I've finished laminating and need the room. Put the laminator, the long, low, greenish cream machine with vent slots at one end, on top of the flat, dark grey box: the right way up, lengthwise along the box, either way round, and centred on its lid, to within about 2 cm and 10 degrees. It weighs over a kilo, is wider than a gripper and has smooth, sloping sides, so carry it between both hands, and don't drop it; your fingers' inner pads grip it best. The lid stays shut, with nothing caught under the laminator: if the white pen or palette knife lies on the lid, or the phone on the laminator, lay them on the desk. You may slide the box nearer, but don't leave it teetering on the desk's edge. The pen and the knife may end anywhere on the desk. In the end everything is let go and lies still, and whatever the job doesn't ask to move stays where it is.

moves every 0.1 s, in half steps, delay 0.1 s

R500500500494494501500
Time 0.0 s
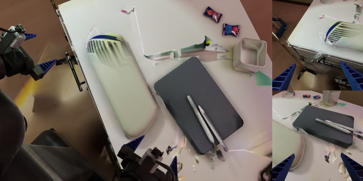C579 R518717252546558568584498445104e452654154 L435721327561560552565499424104e347655249

R502502501489488501500
R510500510482478501500
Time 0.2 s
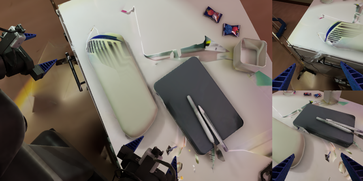C579 R518718252542561567586497449104e456655153 L435721327561560552565499424104e347655249

R512500517477472500500
R523496526476470499460
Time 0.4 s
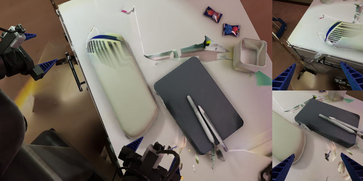C579 R519718253535567565590494458104e466657152 L435721327561560552565499424104e347655249

R524500528476470502460
R531498535476470499460
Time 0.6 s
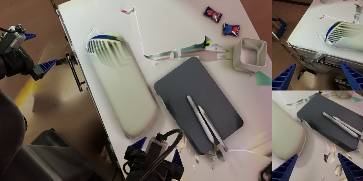C579 R521719256527574562595492468071e478660154 L435721327561560552565499424104e347655249

R534504534476470499465
R543504546476472499477
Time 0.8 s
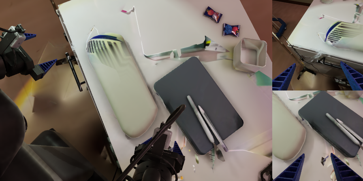C579 R523719259520579558597490480046e492663160 L435721327561560552565499424104e347655249

R551508552476474499491
R537502541486482499500
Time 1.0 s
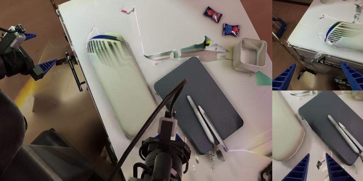C579 R528720264515584552599488490037e503664167 L435721327561560552565499424104e347655249

R536504538484484501500
R540510543479478501500
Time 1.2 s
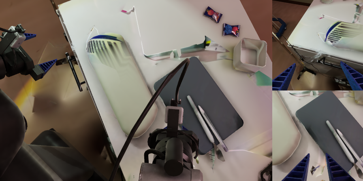C579 R530721267511587548599489496037e511664175 L435721327561560552565499424104e347655249

R546502546486482499500
R536506538482480501500
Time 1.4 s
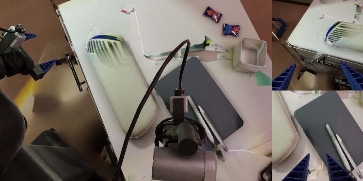C579 R536721273509589544599488504037e517663182 L435721327561560552565499424104e347655249

R533510536476476502500
R528502529484484501500
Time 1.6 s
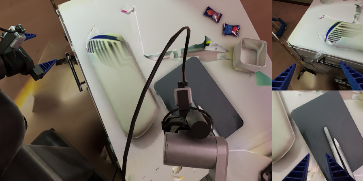C579 R539722276504593537598490515037e522662190 L435721327561560552565499424104e347655249

R521504522484486501500
R520506520482482501500
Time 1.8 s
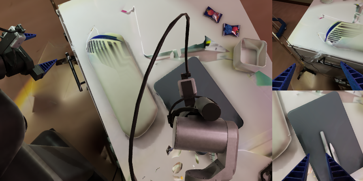C579 R541722278502595532598491520037e525660197 L435721327561560552565499424104e347655249

R520500526484482501500
R517502518486484502500
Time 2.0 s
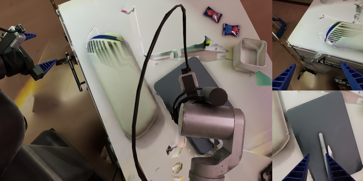C579 R543722281500596527596492527037e528659203 L435721327561560552565499424104e347655249

R513504515486486502500
R511502511489490501500
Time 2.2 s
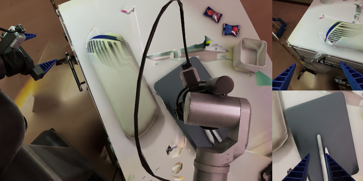C579 R544723282498598522594494533037e529657208 L435721327561560552565499424104e347655249

R508502509490492503500e517476531
R508502506492492501500e516474528
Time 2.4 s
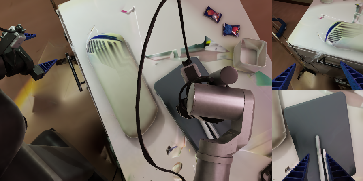C579 R544723283496598519593497536037e530655211 L435721327561560552565499424104e347655249

R509500505494494498500
R506500505493492499500
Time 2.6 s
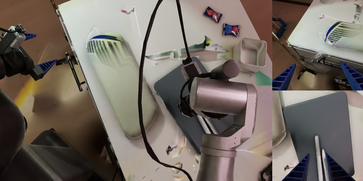C579 R546723284497599517593497538037e531654214 L435721327561560552565499424104e347655249

R505502506490490503500
R505502506492492501500
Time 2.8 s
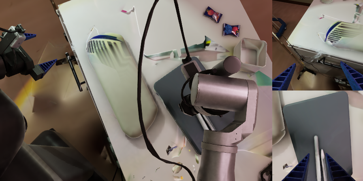C579 R546723285495599513591499542037e532653216 L435721327561560552565499424104e347655249

R503500502494496501500
Re506490505
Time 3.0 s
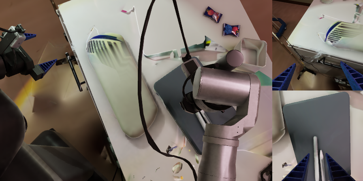C579 R547723285495599511590500543037e532652218 L435721327561560552565499424104e347655249

Re506492499
hold
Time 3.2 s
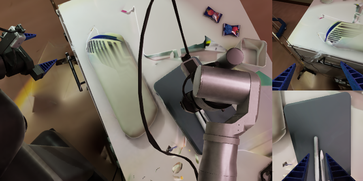C579 R546723285495599511590500544037e532651219 L435721327561560552565499424104e347655249

hold
hold
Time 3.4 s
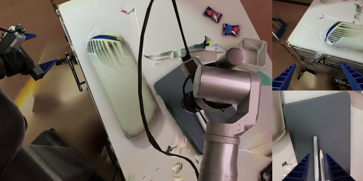C579 R547723285495599511590500543037e532651219 L435721327561560552565499424104e347655249

hold
R496514499
R491528498
R491542498
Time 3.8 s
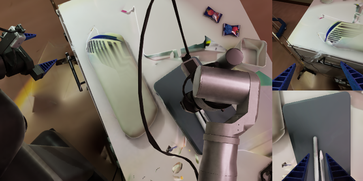C579 R546725285495599511590500543037e532652219 L435721327561560552565499424104e347655249

R494546498500498500500
R495542496
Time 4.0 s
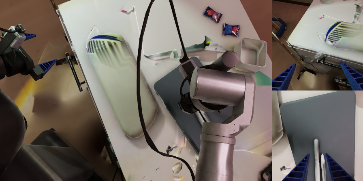C579 R545730285495599511590500544037e531653219 L435721327561560552565499424104e347655249

R497536498
R498520499500500500463
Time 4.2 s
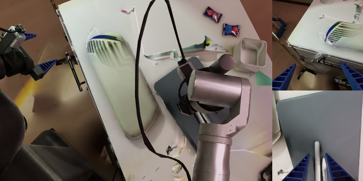C579 R545733285495599511590500544037e530655219 L435721327561560552565499424104e347655249

R498508499500500500463
R500502500500500500478
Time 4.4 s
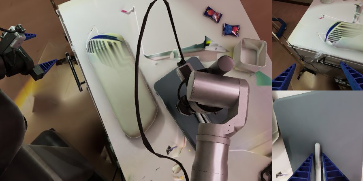C579 R545734285495599511590500544012e529655219 L435721327561560552565499424104e347655249

R500500500500500500489
R500500500500500500489
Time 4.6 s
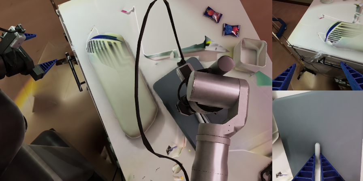C579 R545734285495599511590500544012e529655219 L435721327561560552565499424104e347655249

R500500500500500500489
R500486497
R496470495
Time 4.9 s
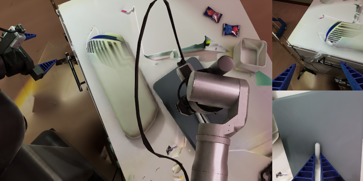C579 R545733285495599511590500544012e530655218 L435721327561560552565499424104e347655249

R496460495
R496460495
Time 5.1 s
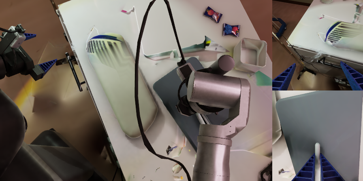C579 R544730284495599511590500544012e531654217 L435721327561560552565499424104e347655249

R500476497
R500490500
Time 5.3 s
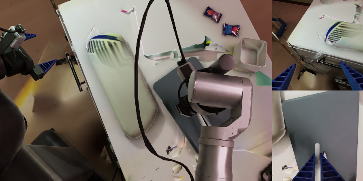C579 R544727283495599511590500544012e531653217 L435721327561560552565499424104e347655249

hold
hold
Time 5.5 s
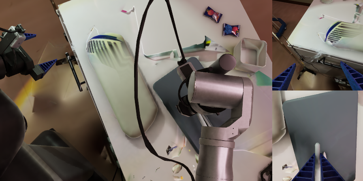C579 R544727283495599511590500544012e531653217 L435721327561560552565499424104e347655249

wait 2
R491498483
R480500464
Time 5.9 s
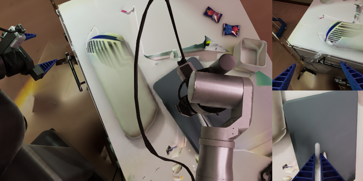C579 R544726283495599511590499543012e531653215 L435721327561560552565499424104e347655249

R470502444
R464500439
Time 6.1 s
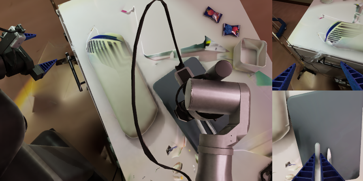C579 R541727277495599511590500543012e532654209 L435721327561560552565499424104e347655249

R467500441
R466502443e504488440
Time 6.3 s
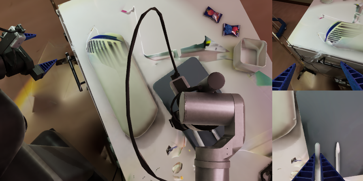C579 R538727271495599511590500543012e532654203 L435721327561560552565499424104e347655249

R465500440e503484437
R465502437
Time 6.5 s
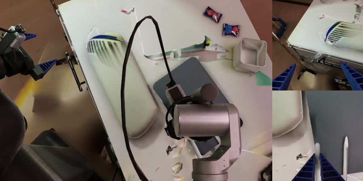C579 R535726265495599511590499543012e532652197 L435721327561560552565499424104e347655249

R466520446
R473532454
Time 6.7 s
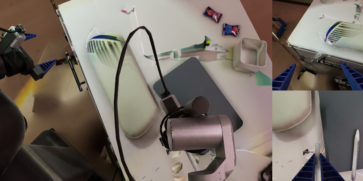C579 R532728259495599511590499543012e531652191 L435721327561560552565499424104e347655249

R481524472
R491528488
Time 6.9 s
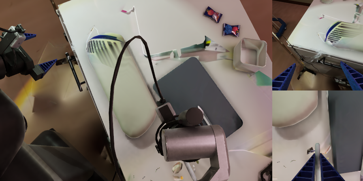C579 R529731255495599511590500544012e530652188 L435721327561560552565499424104e347655249

R498534499
R495540494
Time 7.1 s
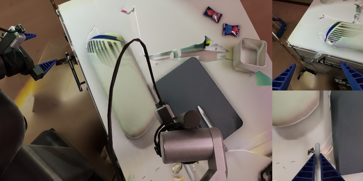C579 R529734256495599511590499544012e529653187 L435721327561560552565499424104e347655249

R496528495
R498522496
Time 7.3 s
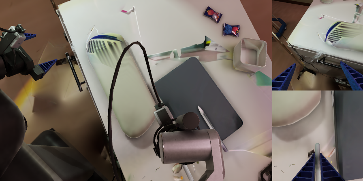C579 R529737255495599511590500543012e528654187 L435721327561560552565499424104e347655249

R498520499
R498518499
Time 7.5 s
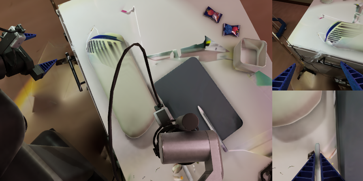C579 R529738255495599511590500543012e528655187 L435721327561560552565499424104e347655249

R497516498
R498514499
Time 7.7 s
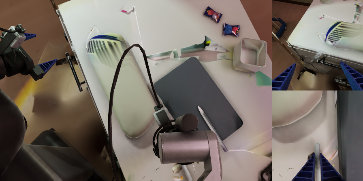C579 R529740255495599511590500543012e527656187 L435721327561560552565499424104e347655249

R498514499
R498514499
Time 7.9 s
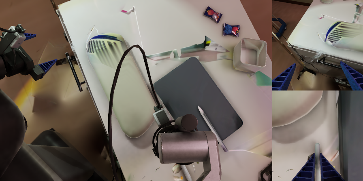C579 R529741255495599511590500543012e527656187 L435721327561560552565499424104e347655249

R498512499
R498508499500500500517
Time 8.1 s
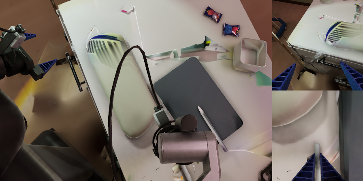C579 R529742255495599511590500543012e527656188 L435721327561560552565499424104e347655249

R500504500500500500517
R498502499500500500514
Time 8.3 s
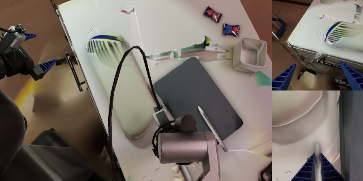C579 R529742255495599511590500543026e526657188 L435721327561560552565499424104e347655249

hold
hold
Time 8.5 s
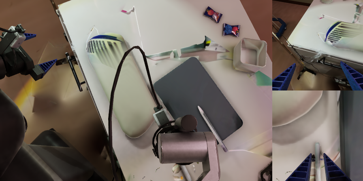C579 R529742254495599511590500543028e526657187 L435721327561560552565499424104e347655249

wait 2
R502482501
R503462502
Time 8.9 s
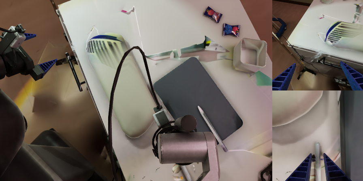C579 R528742254495599511590500543028e527656187 L435721327561560552565499424104e347655249

R523434510501498496500
R533418516502496494500
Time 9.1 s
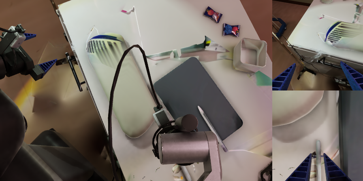C579 R530736255495599510590500544028e529654187 L435721327561560552565499424104e347655249

R552416525503496492506
R562424528502496491506
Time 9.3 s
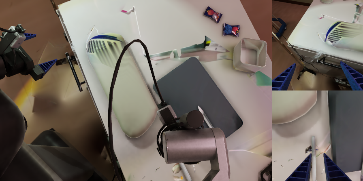C579 R534727257497599511589498545030e531650188 L435721327561560552565499424104e347655249

R568444530501496496500
R568464530
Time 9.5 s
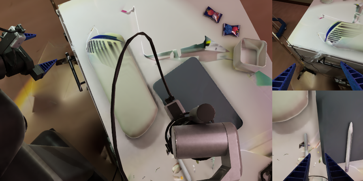C579 R540721260499599512588496547033e534648191 L435721327561560552565499424104e347655249

R561476522499500502500
R554488522500498503500
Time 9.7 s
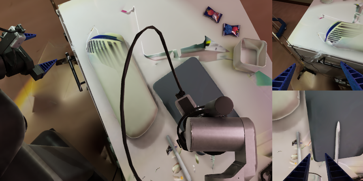C579 R547719262498599511588496548033e535646194 L435721327561560552565499424104e347655249

R549498518499498504500
R542502517
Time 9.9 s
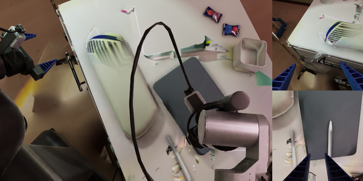C579 R552719264496599511587498549033e536645197 L435721327561560552565499424104e347655249

R533502513500500503500
R523502510
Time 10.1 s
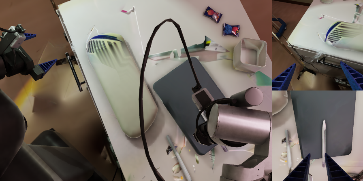C579 R555719265496599511587498549033e536645199 L435721327561560552565499424104e347655249

R518506506e506490515
R512510507e505492514
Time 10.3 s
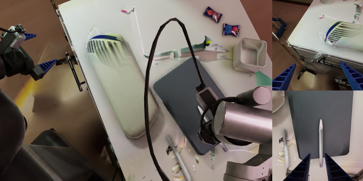C579 R556720266495599512587499549033e537645201 L435721327561560552565499424104e347655249

R512510501497500500500
R509508502
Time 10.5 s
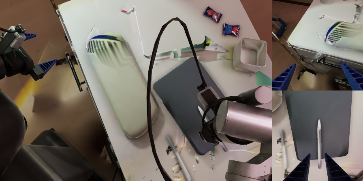C579 R558721266495599511587499549033e537644202 L435721327561560552565499424104e347655249

R508508503
R509508502
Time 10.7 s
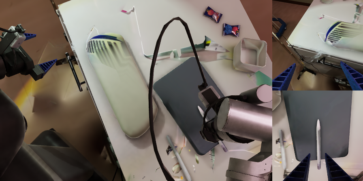C579 R558722266495599510587500549033e537644202 L435721327561560552565499424104e347655249

R508508503
R506506502
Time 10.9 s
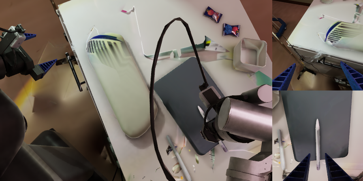C579 R559723267495599510587499549033e537645203 L435721327561560552565499424104e347655249

hold
hold
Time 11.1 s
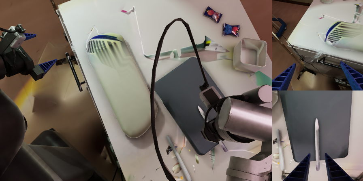C579 R559723267495599510587500549033e537645203 L435721327561560552565499424104e347655249

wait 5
R498512499
R498526496
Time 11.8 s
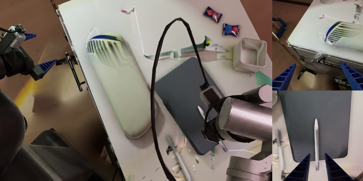C579 R560724267495599511587499549033e537645203 L435721327561560552565499424104e347655249

R498540493
R498546493
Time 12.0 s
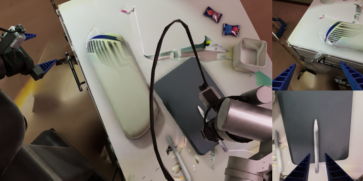C579 R559727267495599511587499550033e536647204 L435721327561560552565499424104e347655249

R496540495
R496536495
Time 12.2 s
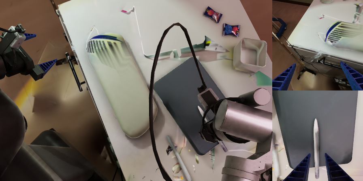C579 R559731267495599511587499549033e535648204 L435721327561560552565499424104e347655249

R500520497499500502467
R498508496499500502467
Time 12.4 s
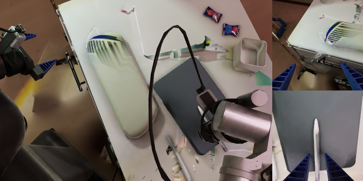C579 R559734267495599511587500550020e535649205 L435721327561560552565499424104e347655249

R500500497500500500480
R500500497500500500491
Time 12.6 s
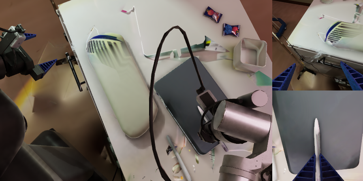C579 R559734267494599511587500550010e535649205 L435721327561560552565499424104e347655249

R501500498500500500491
R501500498500502500491
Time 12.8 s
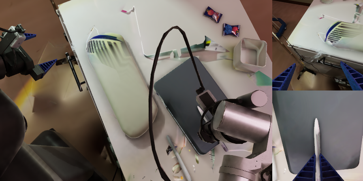C579 R559734267495599511587500550010e535649204 L435721327561560552565499424104e347655249

R498486496
R496470495
R494462495
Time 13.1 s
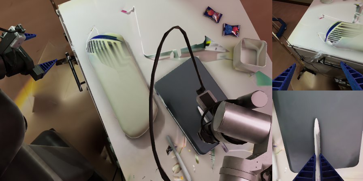C579 R559731266495599510587499549010e535648203 L435721327561560552565499424104e347655249

R492462497
R494478498
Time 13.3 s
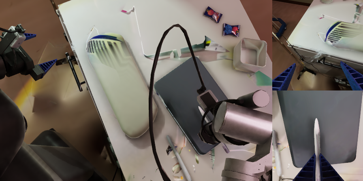C579 R558727265495599510587499549010e536647202 L435721327561560552565499424104e347655249

R497492500
hold
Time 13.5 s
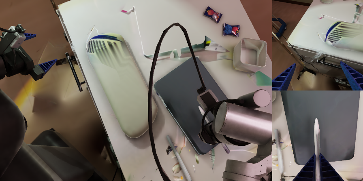C579 R558727265495599511587499549010e536646202 L435721327561560552565499424104e347655249

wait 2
R485500486
R469500471500504500491
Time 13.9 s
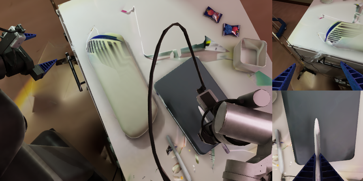C579 R557726265495599511587499549010e536646200 L435721327561560552565499424104e347655249

R453502459500506500491
R449500455502504501491
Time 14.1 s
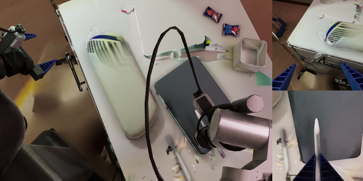C579 R552727260495599510589500546010e535646195 L435721327561560552565499424104e347655249

R449500455502504501491
R447500454500506500491
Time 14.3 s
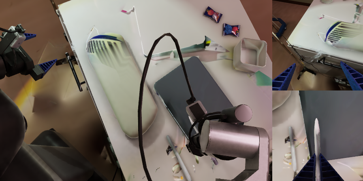C579 R547727255495599511590500544010e534645189 L435721327561560552565499424104e347655249

R444500454500504500491
R446500453500504500491
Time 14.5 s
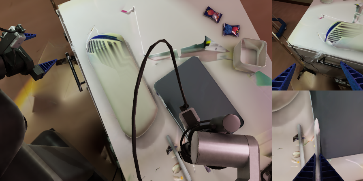C579 R542727250495599511591500542010e533644184 L435721327561560552565499424104e347655249

R466500471
R464500472500502500491
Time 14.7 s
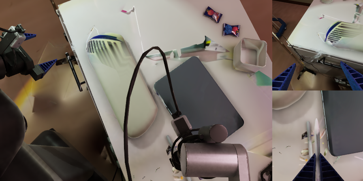C579 R537727246495599510591501541010e532643180 L435721327561560552565499424104e347655249

R455498463501506498491
R444500451500506500491
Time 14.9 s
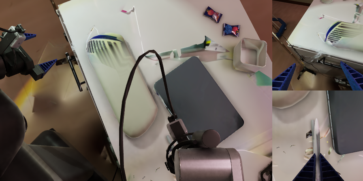C579 R533727243496599511592500539010e531642176 L435721327561560552565499424104e347655249

R465500470
R468514473502502501491
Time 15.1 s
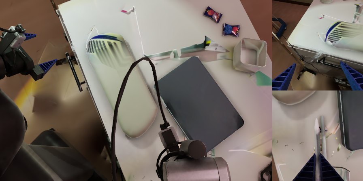C579 R529727239495599510593501538010e529641172 L435721327561560552565499424104e347655249

R465524467501504498491
R466522471e477510474
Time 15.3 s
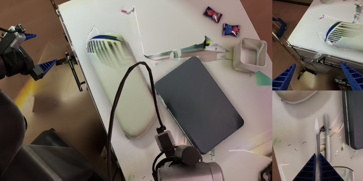C579 R526729236497599511593499536010e527641170 L435721327561560552565499424104e347655249

R481528488e480522490
R494536498
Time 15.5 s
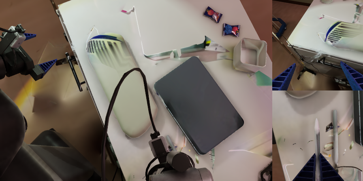C579 R524731235496599511593499536010e525643168 L435721327561560552565499424104e347655249

R496538495
R495528496
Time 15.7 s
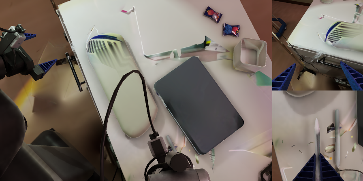C579 R523735234496599511593499536010e524645168 L435721327561560552565499424104e347655249

R497522498
R498520499
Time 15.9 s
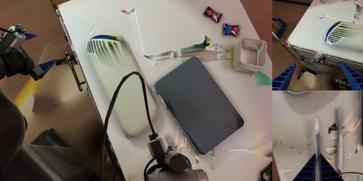C579 R523737234496599511593499536010e523646168 L435721327561560552565499424104e347655249

R498518499
R498516499
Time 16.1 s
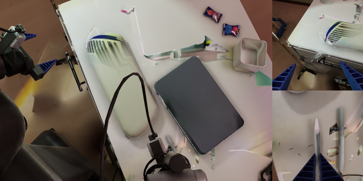C579 R523739234496599511593499536010e523647168 L435721327561560552565499424104e347655249

R498514499
R500514500
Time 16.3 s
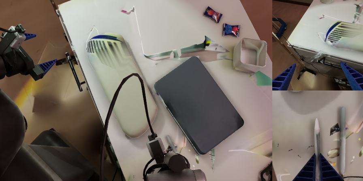C579 R523740234496599511593500536010e523648169 L435721327561560552565499424104e347655249

R500514500
R498512499
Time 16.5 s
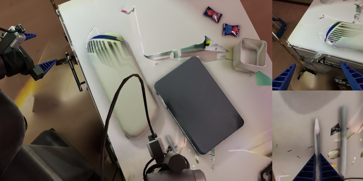C579 R523741234496599511593500536010e522648169 L435721327561560552565499424104e347655249

R500508500502500501519
R498504499502500501519
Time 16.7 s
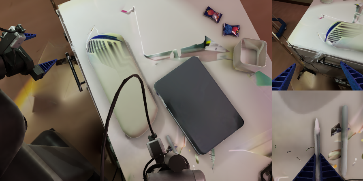C579 R523742234496599511593500536013e522648169 L435721327561560552565499424104e347655249

R500502500500500500515
hold
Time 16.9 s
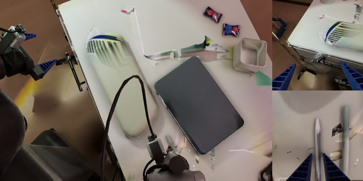C579 R523742233496599511593500536027e522648168 L435721327561560552565499424104e347655249

hold
hold
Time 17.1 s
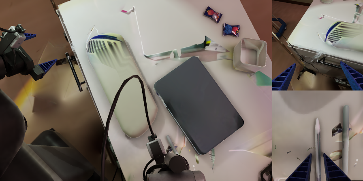C579 R523742234496599512593500536028e522648168 L435721327561560552565499424104e346655249

hold
R497480508502508501500 L500500500500506497500
R492458517504514501500 L502502501501514496500
R490448523509524502500 L505506506502524497500
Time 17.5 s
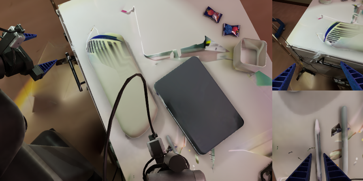C579 R522738235496599513595500531028e522648168 L435721327565559549561497421104e343654254

R486452522511532506500 L509508507501530498500
R487456523511534506540 L516510512502534501500
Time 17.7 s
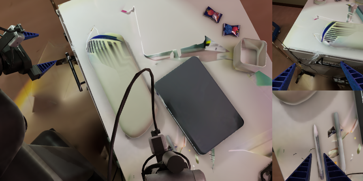C579 R521733238496598517598501519028e522647167 L436722327570558541553497415104e338652265

R488458526511534506540 L520510513500536503500
R484462528511534506540 L526510512499536504500
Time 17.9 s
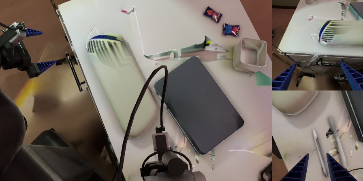C579 R520729240497598521600502506061e521646166 L438723329575558532541497409104e334650278

R482464529511534506540 L527510514501536506500
R481466534512534507531 L533510513499536507500
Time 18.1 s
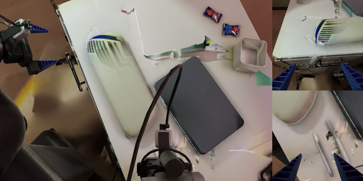C579 R518726243497597525600505493088e520647165 L441724330577560522529497404104e334647293

R481468538512534507515 L536512515498534509500
R476472544512534507500 L541510516499534512500
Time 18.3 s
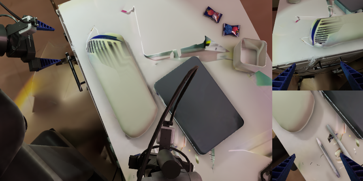C579 R516723247498596530598508480103e519650166 L444725331577562512518497402104e337644308

R471476551511534509500 L542510517501532516500
R469482557511534509500 L542508515504530518500
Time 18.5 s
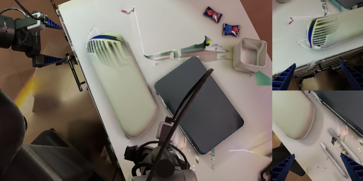C579 R513720252500594533594512468103e517654168 L448726332575567502506497400104e343640320

R469488557511532509500 L540508513504530521500
R470494552511532509500 L536506513504528524500
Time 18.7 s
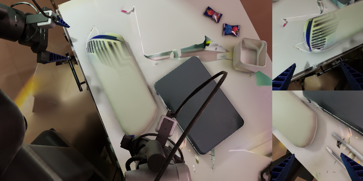C579 R510719257501593537589516457103e515659171 L452728333569572495496497400104e350639329

R473498548511534509500 L533504516506526522500
R482500527505518506500 L522502507503516512500
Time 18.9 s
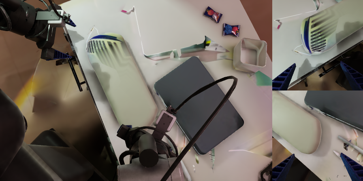C579 R508719262504591540582520446103e512663174 L455728334562578490486498401104e356638334

R485504519505518506500 L522502507505514514500
R487506523508528506500 L521508506506518522500
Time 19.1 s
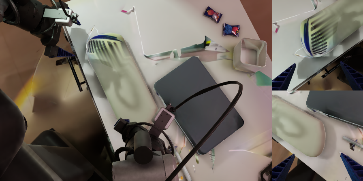C579 R507719265505591542579522442103e509666176 L456729334557581488482499402104e361639337

R486506515505520506500 L522498507505514514500
R487506513505520506500 L518498506505514514500
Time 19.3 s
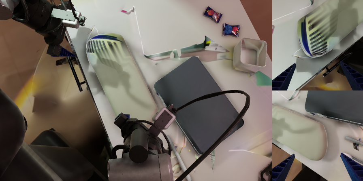C579 R505720266506590543573526437103e507668176 L459728335552584487476500403104e365640339

R491506515508526506500 L515504504504516518500
R486508512508520506500 L522500504505512514500
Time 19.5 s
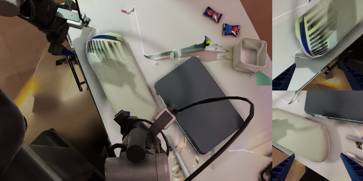C579 R505720268509589545566529430103e504670176 L460729335545588485471499404104e369641340

R491506508506518505500 L514502505506510515500
R494506508506520505500 L512502501505510516500
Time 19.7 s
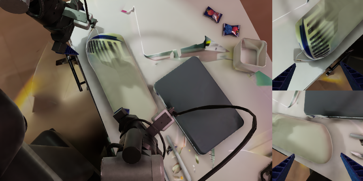C579 R504721269511588546561531427103e500672176 L461730336540590485467499405104e374642341

R492506507506518505500 L515498504503510515500
R492506504504514505500 L510500503504506511500
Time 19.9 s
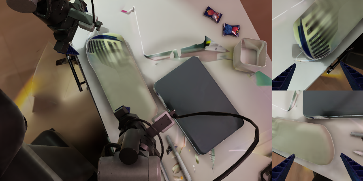C579 R504722270513587547555534424103e497673176 L463729336534593485464498407104e378643342

R496508502504512505500 L508500503503504510500
R500510500505514504500 L506500499504506511500
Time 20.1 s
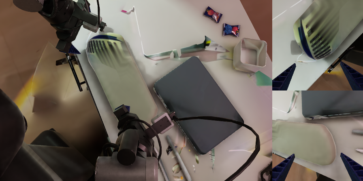C579 R503722270513587548551536422103e495673175 L463730336531594486463498407104e381643343

R500512497503512502500 L508500503504506508500
R498506499502506501500 L504500501
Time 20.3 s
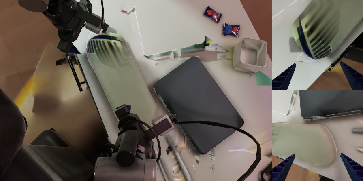C579 R504723270515586549547537420103e493673175 L464729336528595487461498408104e384643343

hold
hold
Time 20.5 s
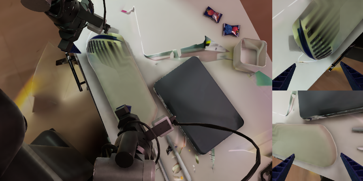C579 R504723270515586549547537420103e492674174 L464729337527595487461498408104e384643343

hold
R494516501 L501520496
R492532504 L505538494
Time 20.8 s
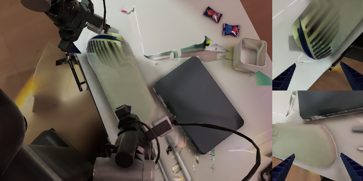C579 R503724271515586549547538420103e492674174 L464730337527595487460499408104e385644343

R490542503 L503548492
R493540502 L501546496
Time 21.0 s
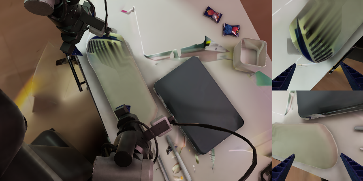C579 R502728271515586549547538420103e490674174 L465735336527595487460498408104e386647342

R495536504 L505538494
R494532508 L512532491
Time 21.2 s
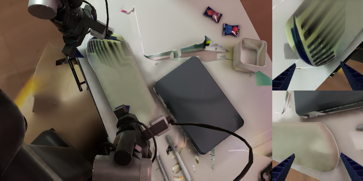C579 R502732272515586549546538420103e489674174 L465739335527595487460498408104e387649341

R492518514 L519518489
R491508518 L519508489
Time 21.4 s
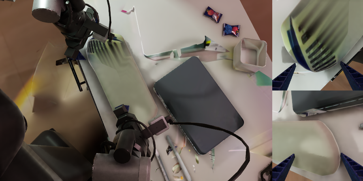C579 R501734273515586549546538420103e488675176 L467742334527595486460498408104e389651340

R492498519 L518500486498500499494
R491494518503498502500 L512498484498502499494
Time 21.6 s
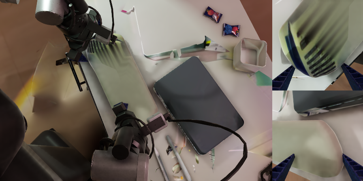C579 R501735274515586548547537419104e488676177 L469742333527595486460498408102e390651340

R491492515 L507498488498502499495
R490490520506498502500 L509496482
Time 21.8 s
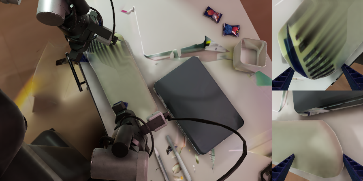C579 R501735274515586548546537419104e488676178 L469742333527595486460498408102e390652340

R488488521507498501500 L512496479497502498500
R486486525509498502500 L514496475495502496506
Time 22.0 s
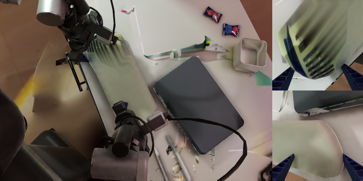C579 R501735274515586548547537419104e488676178 L468741333526596487461498408101e390652340

R486484525508498503500 L515494474494502495500
R484482528509498505500 L518494471494504495490
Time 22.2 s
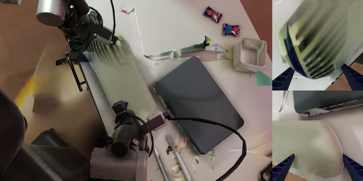C579 R501735274516586548547537419104e488676178 L468741333526596487461498408101e390652340

R483480532510496503500 L520494468494504495490
R481480534512496504500 L520492465494504495490
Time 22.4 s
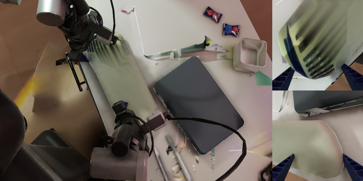C579 R501735274515586548546536419104e488676178 L468741333526596487460498408101e390652340

R483480532512496504500 L520492465492504494490
R483480532510496503500 L521492466492504494490
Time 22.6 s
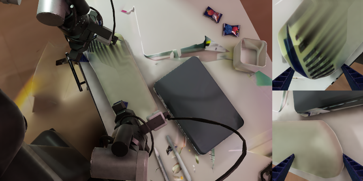C579 R501735275515586548546537419104e488676178 L468741333526596487461498408101e390652340

R483480532510498503500 L521492466492504494490
R483480532510498503500 L521492466494502495490
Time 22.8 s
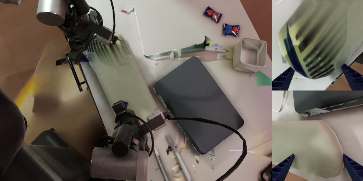C579 R501735275516586548546536419104e488676178 L468741333526596487460498408101e390652340

R481480531512496504500 L521492463494502495490
R480480530512496504500 L521492463492504494490
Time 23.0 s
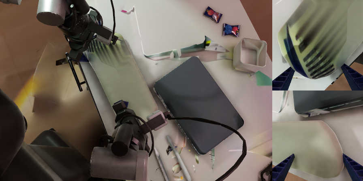C579 R501735275516586548546536419104e488677178 L468741333526596487461498408101e390652340

R480480530510496503500 L523492464492504494490
R480480530510496503500 L523492464492504494490
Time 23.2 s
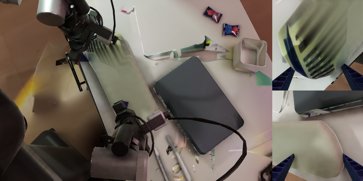C579 R501735275516586548546537419104e488676178 L468741333526596487461498408101e390652340

R480480530509496505500 L523492464492504494490
R480480530511496506500 L523494464492504494490
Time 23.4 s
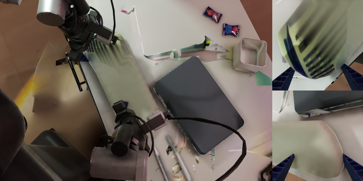C579 R501735275516586548547536419104e488677178 L468741333526596487461498408101e391652340

R480480530512496504500 L523494464492504494490
R481480531510496503500 L523492464492502494490
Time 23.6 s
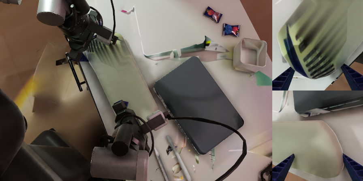C579 R501735275516586548546537419104e488676178 L468741333526596487460498408101e391652340

R481480531510496503500 L521492463492502494490
R481480531510496503500 L521494463492504494490
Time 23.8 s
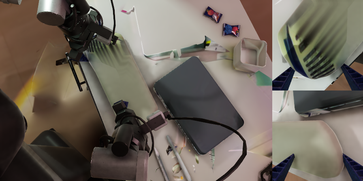C579 R501735275516586548546537419104e488676178 L468741333526596487461498408101e391652340

R480480530510496503500 L523492464493504492490
R480480530509496505500 L523492464493504492490
R480480530511496506500 L523492464492504494490
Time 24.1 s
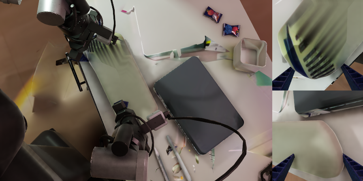C579 R501735275516586548547536419104e488677178 L468741333526596487460498408101e390652340

R480480530512496504500 L523492464492504494490
R481480531512496504500 L521494463492502494490
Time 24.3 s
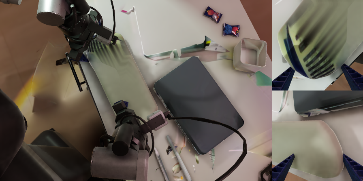C579 R501735275515586548546537419104e488676178 L468741333526596487460498408100e390652340

R481480531510496503500 L521494463492502494490
R480480530510496503500 L523492464492504494490
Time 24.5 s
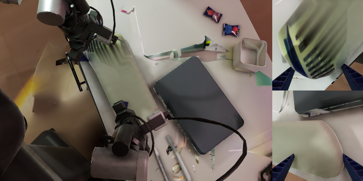C579 R501735275516586548546537419104e488676178 L468741333526596487460498408100e390652340

R480480530510496503500 L523492464492504494490
R480480530510498503500 L521494463492504494490
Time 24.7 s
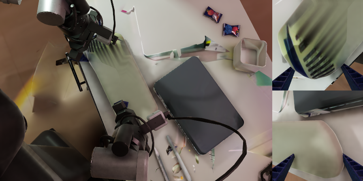C579 R501735275516586548547537419104e488677178 L468741333526596487460498408100e390652340

R480480530510498503500 L521494463492502494490
R480480530511496506500 L521492463492502494490
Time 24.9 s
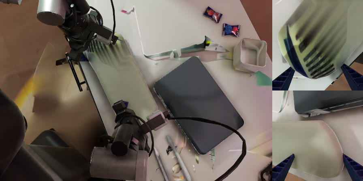C579 R501735275516586548546536419104e488677178 L468741333526596487460498408100e390652340

R480480530511496506500 L523492464492504494490
R480480530511496506500 L523492464492504494490
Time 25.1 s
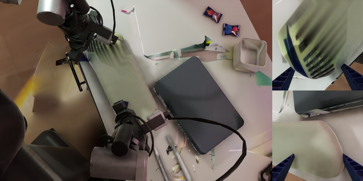C579 R501735275516586548546537419104e488677178 L468741333526596487460498408100e390652340

R480480530510496503500 L521494463492502494490
R480480530510496503500 L521494463492502494490
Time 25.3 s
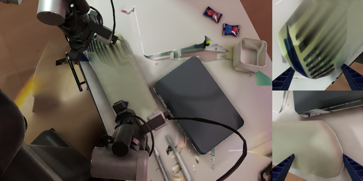C579 R501735275516586548546537419104e488677178 L468741333526596487460498408100e390652340

R479478534512496504500 L525492461493504492490
R476476537512496504500 L526490460493504492490
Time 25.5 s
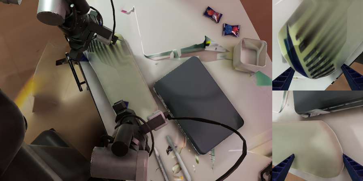C579 R501735275516586548546536419104e488677178 L468741333526596487460498408100e390652340

R477468536512496504500 L526484460493504492490
R477462536512496504500 L526476460492504494490
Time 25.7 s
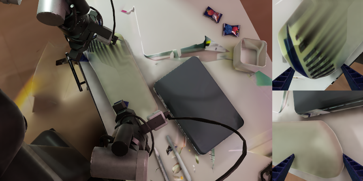C579 R501735275516586548546536419104e488677178 L468741333526596487461498408100e390652340

R477448536514496505500 L525464461492504494490
R479438537514496505500 L525452464492504491490
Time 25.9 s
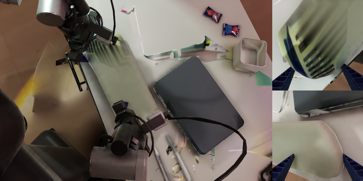C579 R501733274516587547546536419104e488677179 L468740333525596487461498408100e390651340

R479436537515494504500 L527448462492506491490
R479436534513494503500 L527446462492506491490
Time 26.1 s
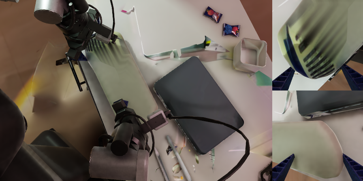C579 R501729275516586548546536419104e489677179 L468736333525596487461498408100e389650341

R480446532512496504500 L528456461492506491490
R479454534512496504500 L527466462493504492490
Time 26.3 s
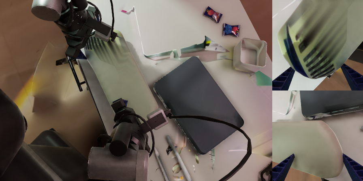C579 R501725275516586548546536419104e490677180 L468732333526596487461498408100e389648341

R479466534512496504500 L525476461493504492490
R477470536515496504500 L525482464492506491490
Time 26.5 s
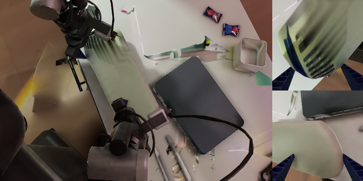C579 R501724274516587547546536419104e490677181 L468731333525596487461498408100e389648342

R477472536515496504500 L525484464492506491490
R479474534515494504500 L524486463492504491490
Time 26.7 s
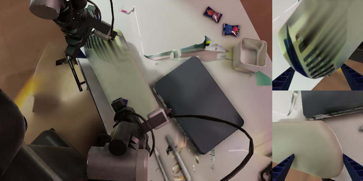C579 R501724274516587547546536419104e490677181 L468731333526596487460498408100e389648342

R479474537515494504500 L524488463491504493490
R479474534512496504500 L525488461491504493490
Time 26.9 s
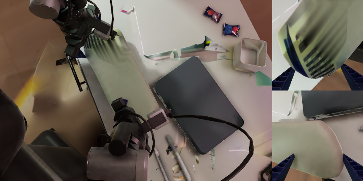C579 R501724275516586548546536419104e490677180 L468731333526596487461498408100e389648342

R479474534512496504500 L527488462493504492490
R479474534512496504500 L527488462493504492490
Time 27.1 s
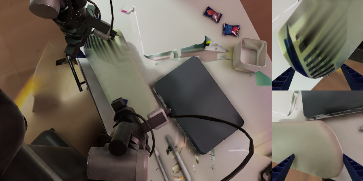C579 R501724275516587547546536419104e490677181 L468731333526596487461498408100e389648342

R479476534514494505500 L527486462493506492490
R477476533514494505500 L527486462492506491490
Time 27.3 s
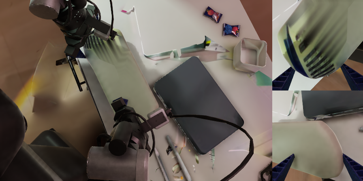C579 R501724275516587547546536419104e490677181 L468731333525596487461498408100e389648342

R479476534513496503500 L528488461492504491490
R483474532513496503500 L531484460492504491490
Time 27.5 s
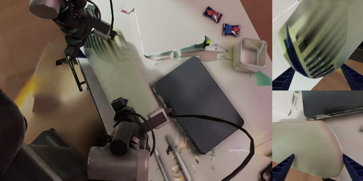C579 R501724275516587548546536419104e490677181 L468731333526596487461498408099e389648342

R484470531512496504500 L535482459492504491490
R492464527512494504500 L543476455492506491490
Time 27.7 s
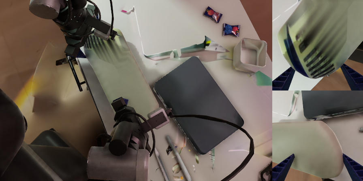C579 R502723275516586548546536419104e490677181 L468731333526596487461498408099e389648342

R498462526512494504500 L548472454492506491490
R509462525513494503500 L558470451492504491490
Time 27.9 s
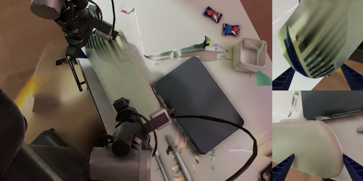C579 R503722274516587547546536419104e492676180 L470729332526596487461498408099e391648342

R516462522513494503500 L562472447491504493490
R525466520513492503500 L571476444492504491490
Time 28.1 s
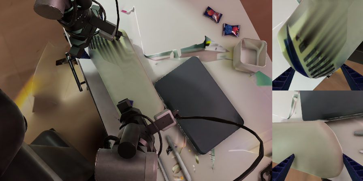C579 R507721272516587547546536419104e494675179 L473728331525596487461498408099e394648342

R531470522513490503500 L576482445492502491490
R538474519513490503500 L578484442492500491490
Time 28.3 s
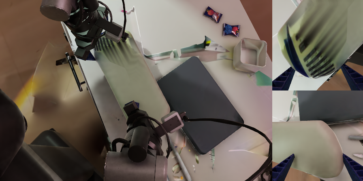C579 R512720271515587547548536420104e497673178 L478728329526596487462498408099e398649341

R540476521515492504500 L581484441493500492490
R539478518514492505500 L582484440493502492490
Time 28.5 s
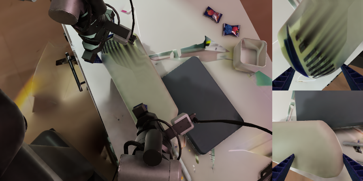C579 R518720270514586548549536421104e500671176 L483728327526596488464498407099e404650340

R538480517512492504500 L582482440492502491490
R539480518512492504500 L583482438493500489490
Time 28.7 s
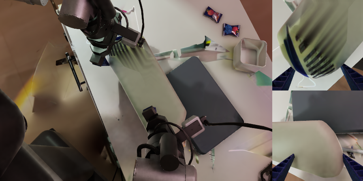C579 R524720268513586548550536422104e503669174 L489728325526596488465498407099e409651338

R541478519512492504500 L583482438493500489490
R539480518512492504500 L583482438492502491490
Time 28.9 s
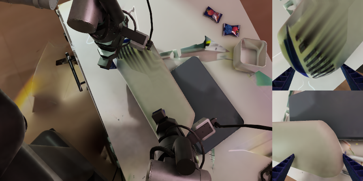C579 R531720266512587549551536422104e506667173 L494728322526596489466498406099e414652336

R538480519512492504500 L582480440492502491490
R539480518510492503500 L583480438493500489490
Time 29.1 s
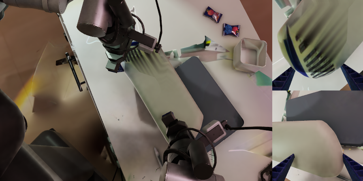C579 R537720264511586549553536423104e509664172 L500728320526596489467498405099e419652334

R539480518510492503500 L585480437493500489490
R539482518512492504500 L583478438493500489490
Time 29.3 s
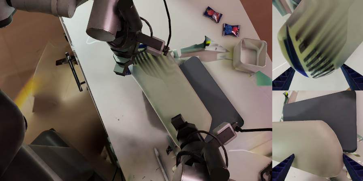C579 R543719263511587549554536424104e511662172 L505728318526596489469498405099e424652331

R538482519512492504500 L585478439493500489490
R535482520512494504500 L582478440493502489490
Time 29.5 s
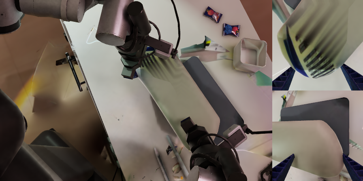C579 R549719261510586549556536425104e514661172 L510728316526596490471498404099e430652328

R532482520511494506500 L579478440493502489490
R510484526509494505500 L560478448493502489490
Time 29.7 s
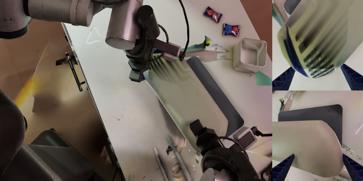C579 R554719260509586550556537426104e516659173 L515728314526596490472498404099e434651325

R506486528510494503500 L558480449491502488490
R508488526510494503500 L558482449490504490490
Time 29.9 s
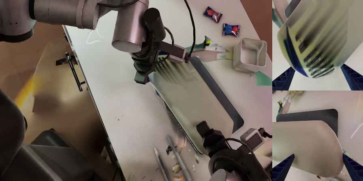C579 R557719260509586550557536426104e517659173 L517728313526596491473498404099e437650323

R503488525509496505500 L556480447491504488490
R501488528509496505500 L551482451493504489490
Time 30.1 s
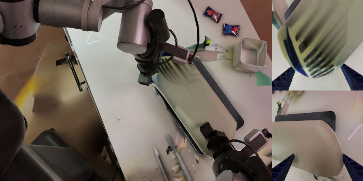C579 R560720259509586550557536426104e518658174 L519728312527596490473498404099e439650321

R498492529511494506500 L549486450493504489490e528482484
R495492529512496504500 L548486451493504489490e527480485
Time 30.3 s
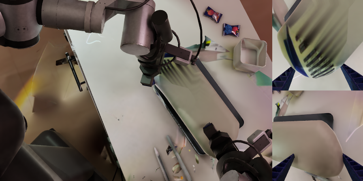C579 R562721258509586550558536427104e518658174 L521729311527596491473498404099e441649320

R488488531512496504500 L540482455493504489490
R485490532509496505500 L537484455493504489490
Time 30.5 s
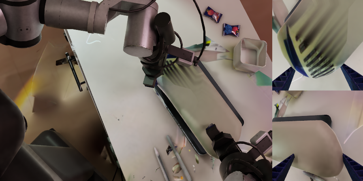C579 R563721258509586550558537427104e519658175 L522729311527596491473499404099e442648319

R484494531509496505500 L538486454492504491490
R484496531509496505500 L540488452492506491490
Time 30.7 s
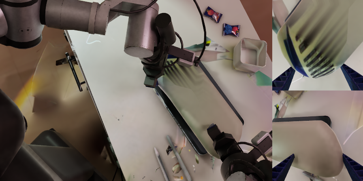C579 R563721258509586550557537427104e519658175 L523730311527596491474498404099e443647318

R484496531509496505500 L538486454492506491490
R483496532509496505500 L537486453492504491490
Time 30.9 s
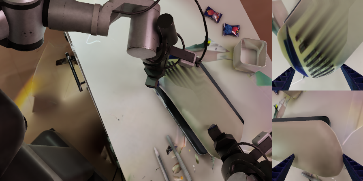C579 R564722257509586550557537427104e519658175 L524731311527596491473498404099e444647317

R484494533509496505500 L538486454493504489490e515488491
R481492534509496505500 L536484454491504488490e511488496
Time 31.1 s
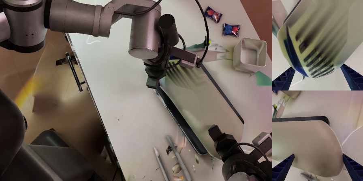C579 R565723257509586550557536427104e519658175 L524732310527596491474498404099e445647316

R477488536509496505500 L532480459493506489490
R475488536509496505500 L530478458493504489490
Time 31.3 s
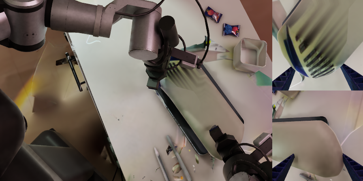C579 R565723257509586550557536426104e519658175 L524732310527596491474498404099e445646317

R476488534509494505500 L530478458493504489490
R476488534509494505500 L530478458492506491490
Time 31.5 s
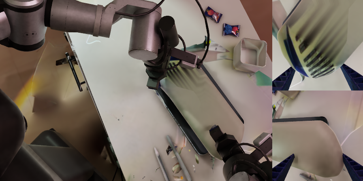C579 R565723257509586550557536426104e519658176 L525732310527596491474498404099e445646317

R476488534511496506500 L530480458492506491490
R476486534509496505500 L532480456492504491490
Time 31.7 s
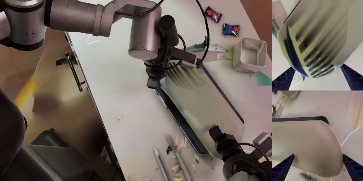C579 R565723257509586550557537427104e519658176 L525732311527596491473498404099e445646317

R477486533509496505500 L530480455492504491490
R477486533509496505500 L530480455493504489490
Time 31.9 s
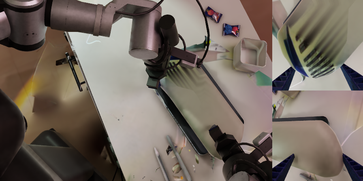C579 R565723257509586550557537427104e519658176 L524732311527596491473498404099e445646317

R477486533509496505500 L530478455493504489490
R481490528508496503500 L527482462492504491490
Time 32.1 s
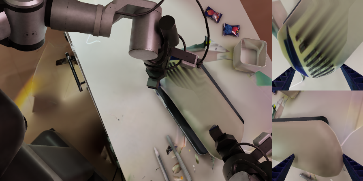C579 R565723257509586550557537427104e519658176 L524732311527596491474499404099e445646317

R484494521508496503500 L520486470493504492490
R488498516506498502500 L517492475495502494490
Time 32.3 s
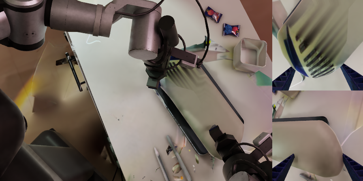C579 R565724257509586550558537427104e519658176 L524732311527596491473498404099e445646317

R490500510 L515496481496502495490
R494502505503498502500 L510498487497502498514
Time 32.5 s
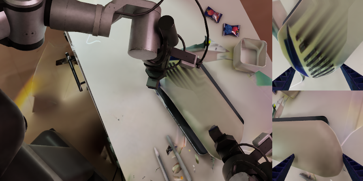C579 R565724257509586550557537427104e519658175 L524732310528596491473498404098e445646317

R496504502500498503500 L506500492497500498506
R500502500 L502502497498500499505
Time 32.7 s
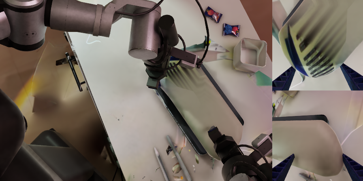C579 R564725257508586551557538427104e519658175 L525732310528595490473498404103e445646317

R501504496498500499500 L498504503
R506494489 L485498506
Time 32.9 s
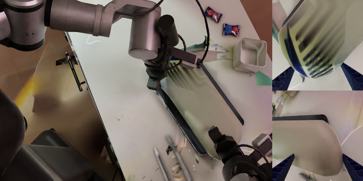C579 R565725256508586550557537427104e519658175 L525732310528595490473498404103e444646317

R509482485 L474492510e476490537
R510460487 L477476510e478482541
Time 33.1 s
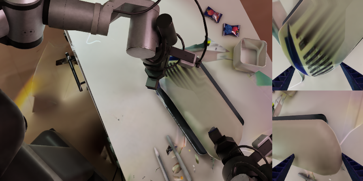C579 R565724255508586550557537427104e519657174 L522732311528595489474497404103e442645320

R505448494 L485460509
R495430491 L491434495
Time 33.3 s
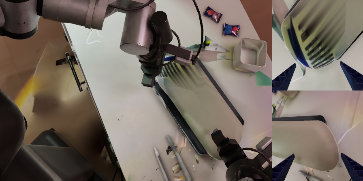C579 R566719254508586550557537427104e520655173 L521728312528595490473497404103e440643324

R486420482 L492414491
R478440473 L484430475
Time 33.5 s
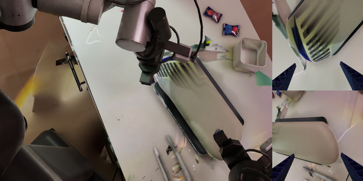C579 R564711252508586550557537427104e520652170 L519720311528596490474497404103e439640327

R475466470 L476460469
R472484471 L472480468
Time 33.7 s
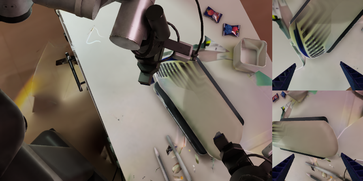C579 R562707250508586550557537427104e519650167 L517715308529595490474497404103e437639330

R480484477 L477484474
R485488483 L483488482
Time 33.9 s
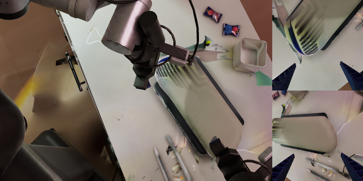C579 R560706247508586550557537427104e517650164 L515713305529595489473497404103e436638331

R487490487 L485492486
R489492489 L486494489
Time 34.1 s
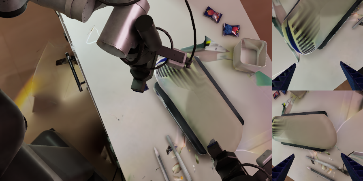C579 R558705246508586550557537427104e516649162 L514712304529595489473497404103e435638332

R490494490 L487496490
R493494492 L491498493
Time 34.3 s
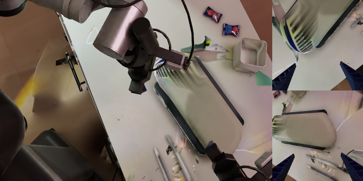C579 R557705245508586550557537427104e515649162 L512711303529595489473497404103e434638332

R493494492 L492498494
R493494492 L492498494
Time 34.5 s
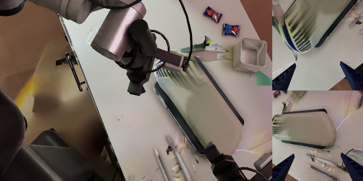C579 R557704244508586550557537427104e515649161 L512711302529595489473497404103e434638333

R493494492 L492496494
R494496495 L491498495
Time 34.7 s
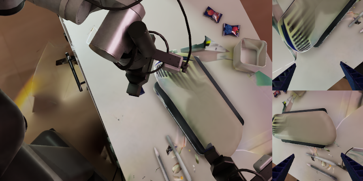C579 R556704244508586550557537427104e514648160 L511711301529595489473497404103e434638333

R497498498 L496500499e497510498
Le498510496
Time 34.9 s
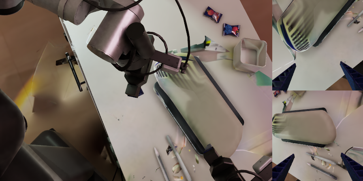C579 R556704243508586550557537427104e514648160 L510711301528595490473498404103e433638333

hold
hold
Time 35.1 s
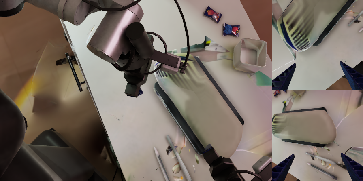C579 R556704243508586550557537427104e514648160 L510711301528595490473498404103e433639333

hold
hold
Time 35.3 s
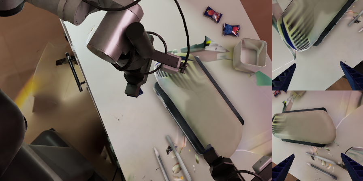C579 R556703243508586550557537427104e514648160 L510711301528595490473498404103e433639333

hold
hold
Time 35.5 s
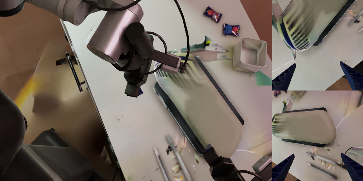C579 R556703243508586550557537427104e514648160 L510711301528595490473498404103e433639333

hold
hold
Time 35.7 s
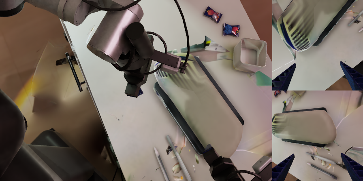C579 R556703243508586550557537427104e514648160 L510711301528595490473498404103e433639333

hold
hold
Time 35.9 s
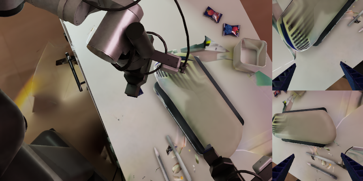C579 R556703243508586550557537427104e514648160 L510711301528595490473498404103e433639333

hold
hold
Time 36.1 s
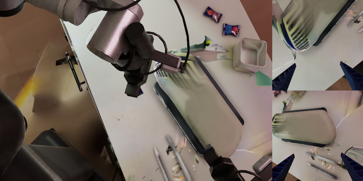C579 R556703243508586550557537427104e514648160 L510711301528595490473498404103e433639333

hold
hold
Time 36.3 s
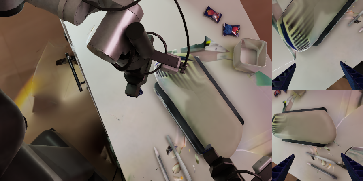C579 R556703243508586550557537427104e514648160 L510711301528595490473498404103e433639333

done
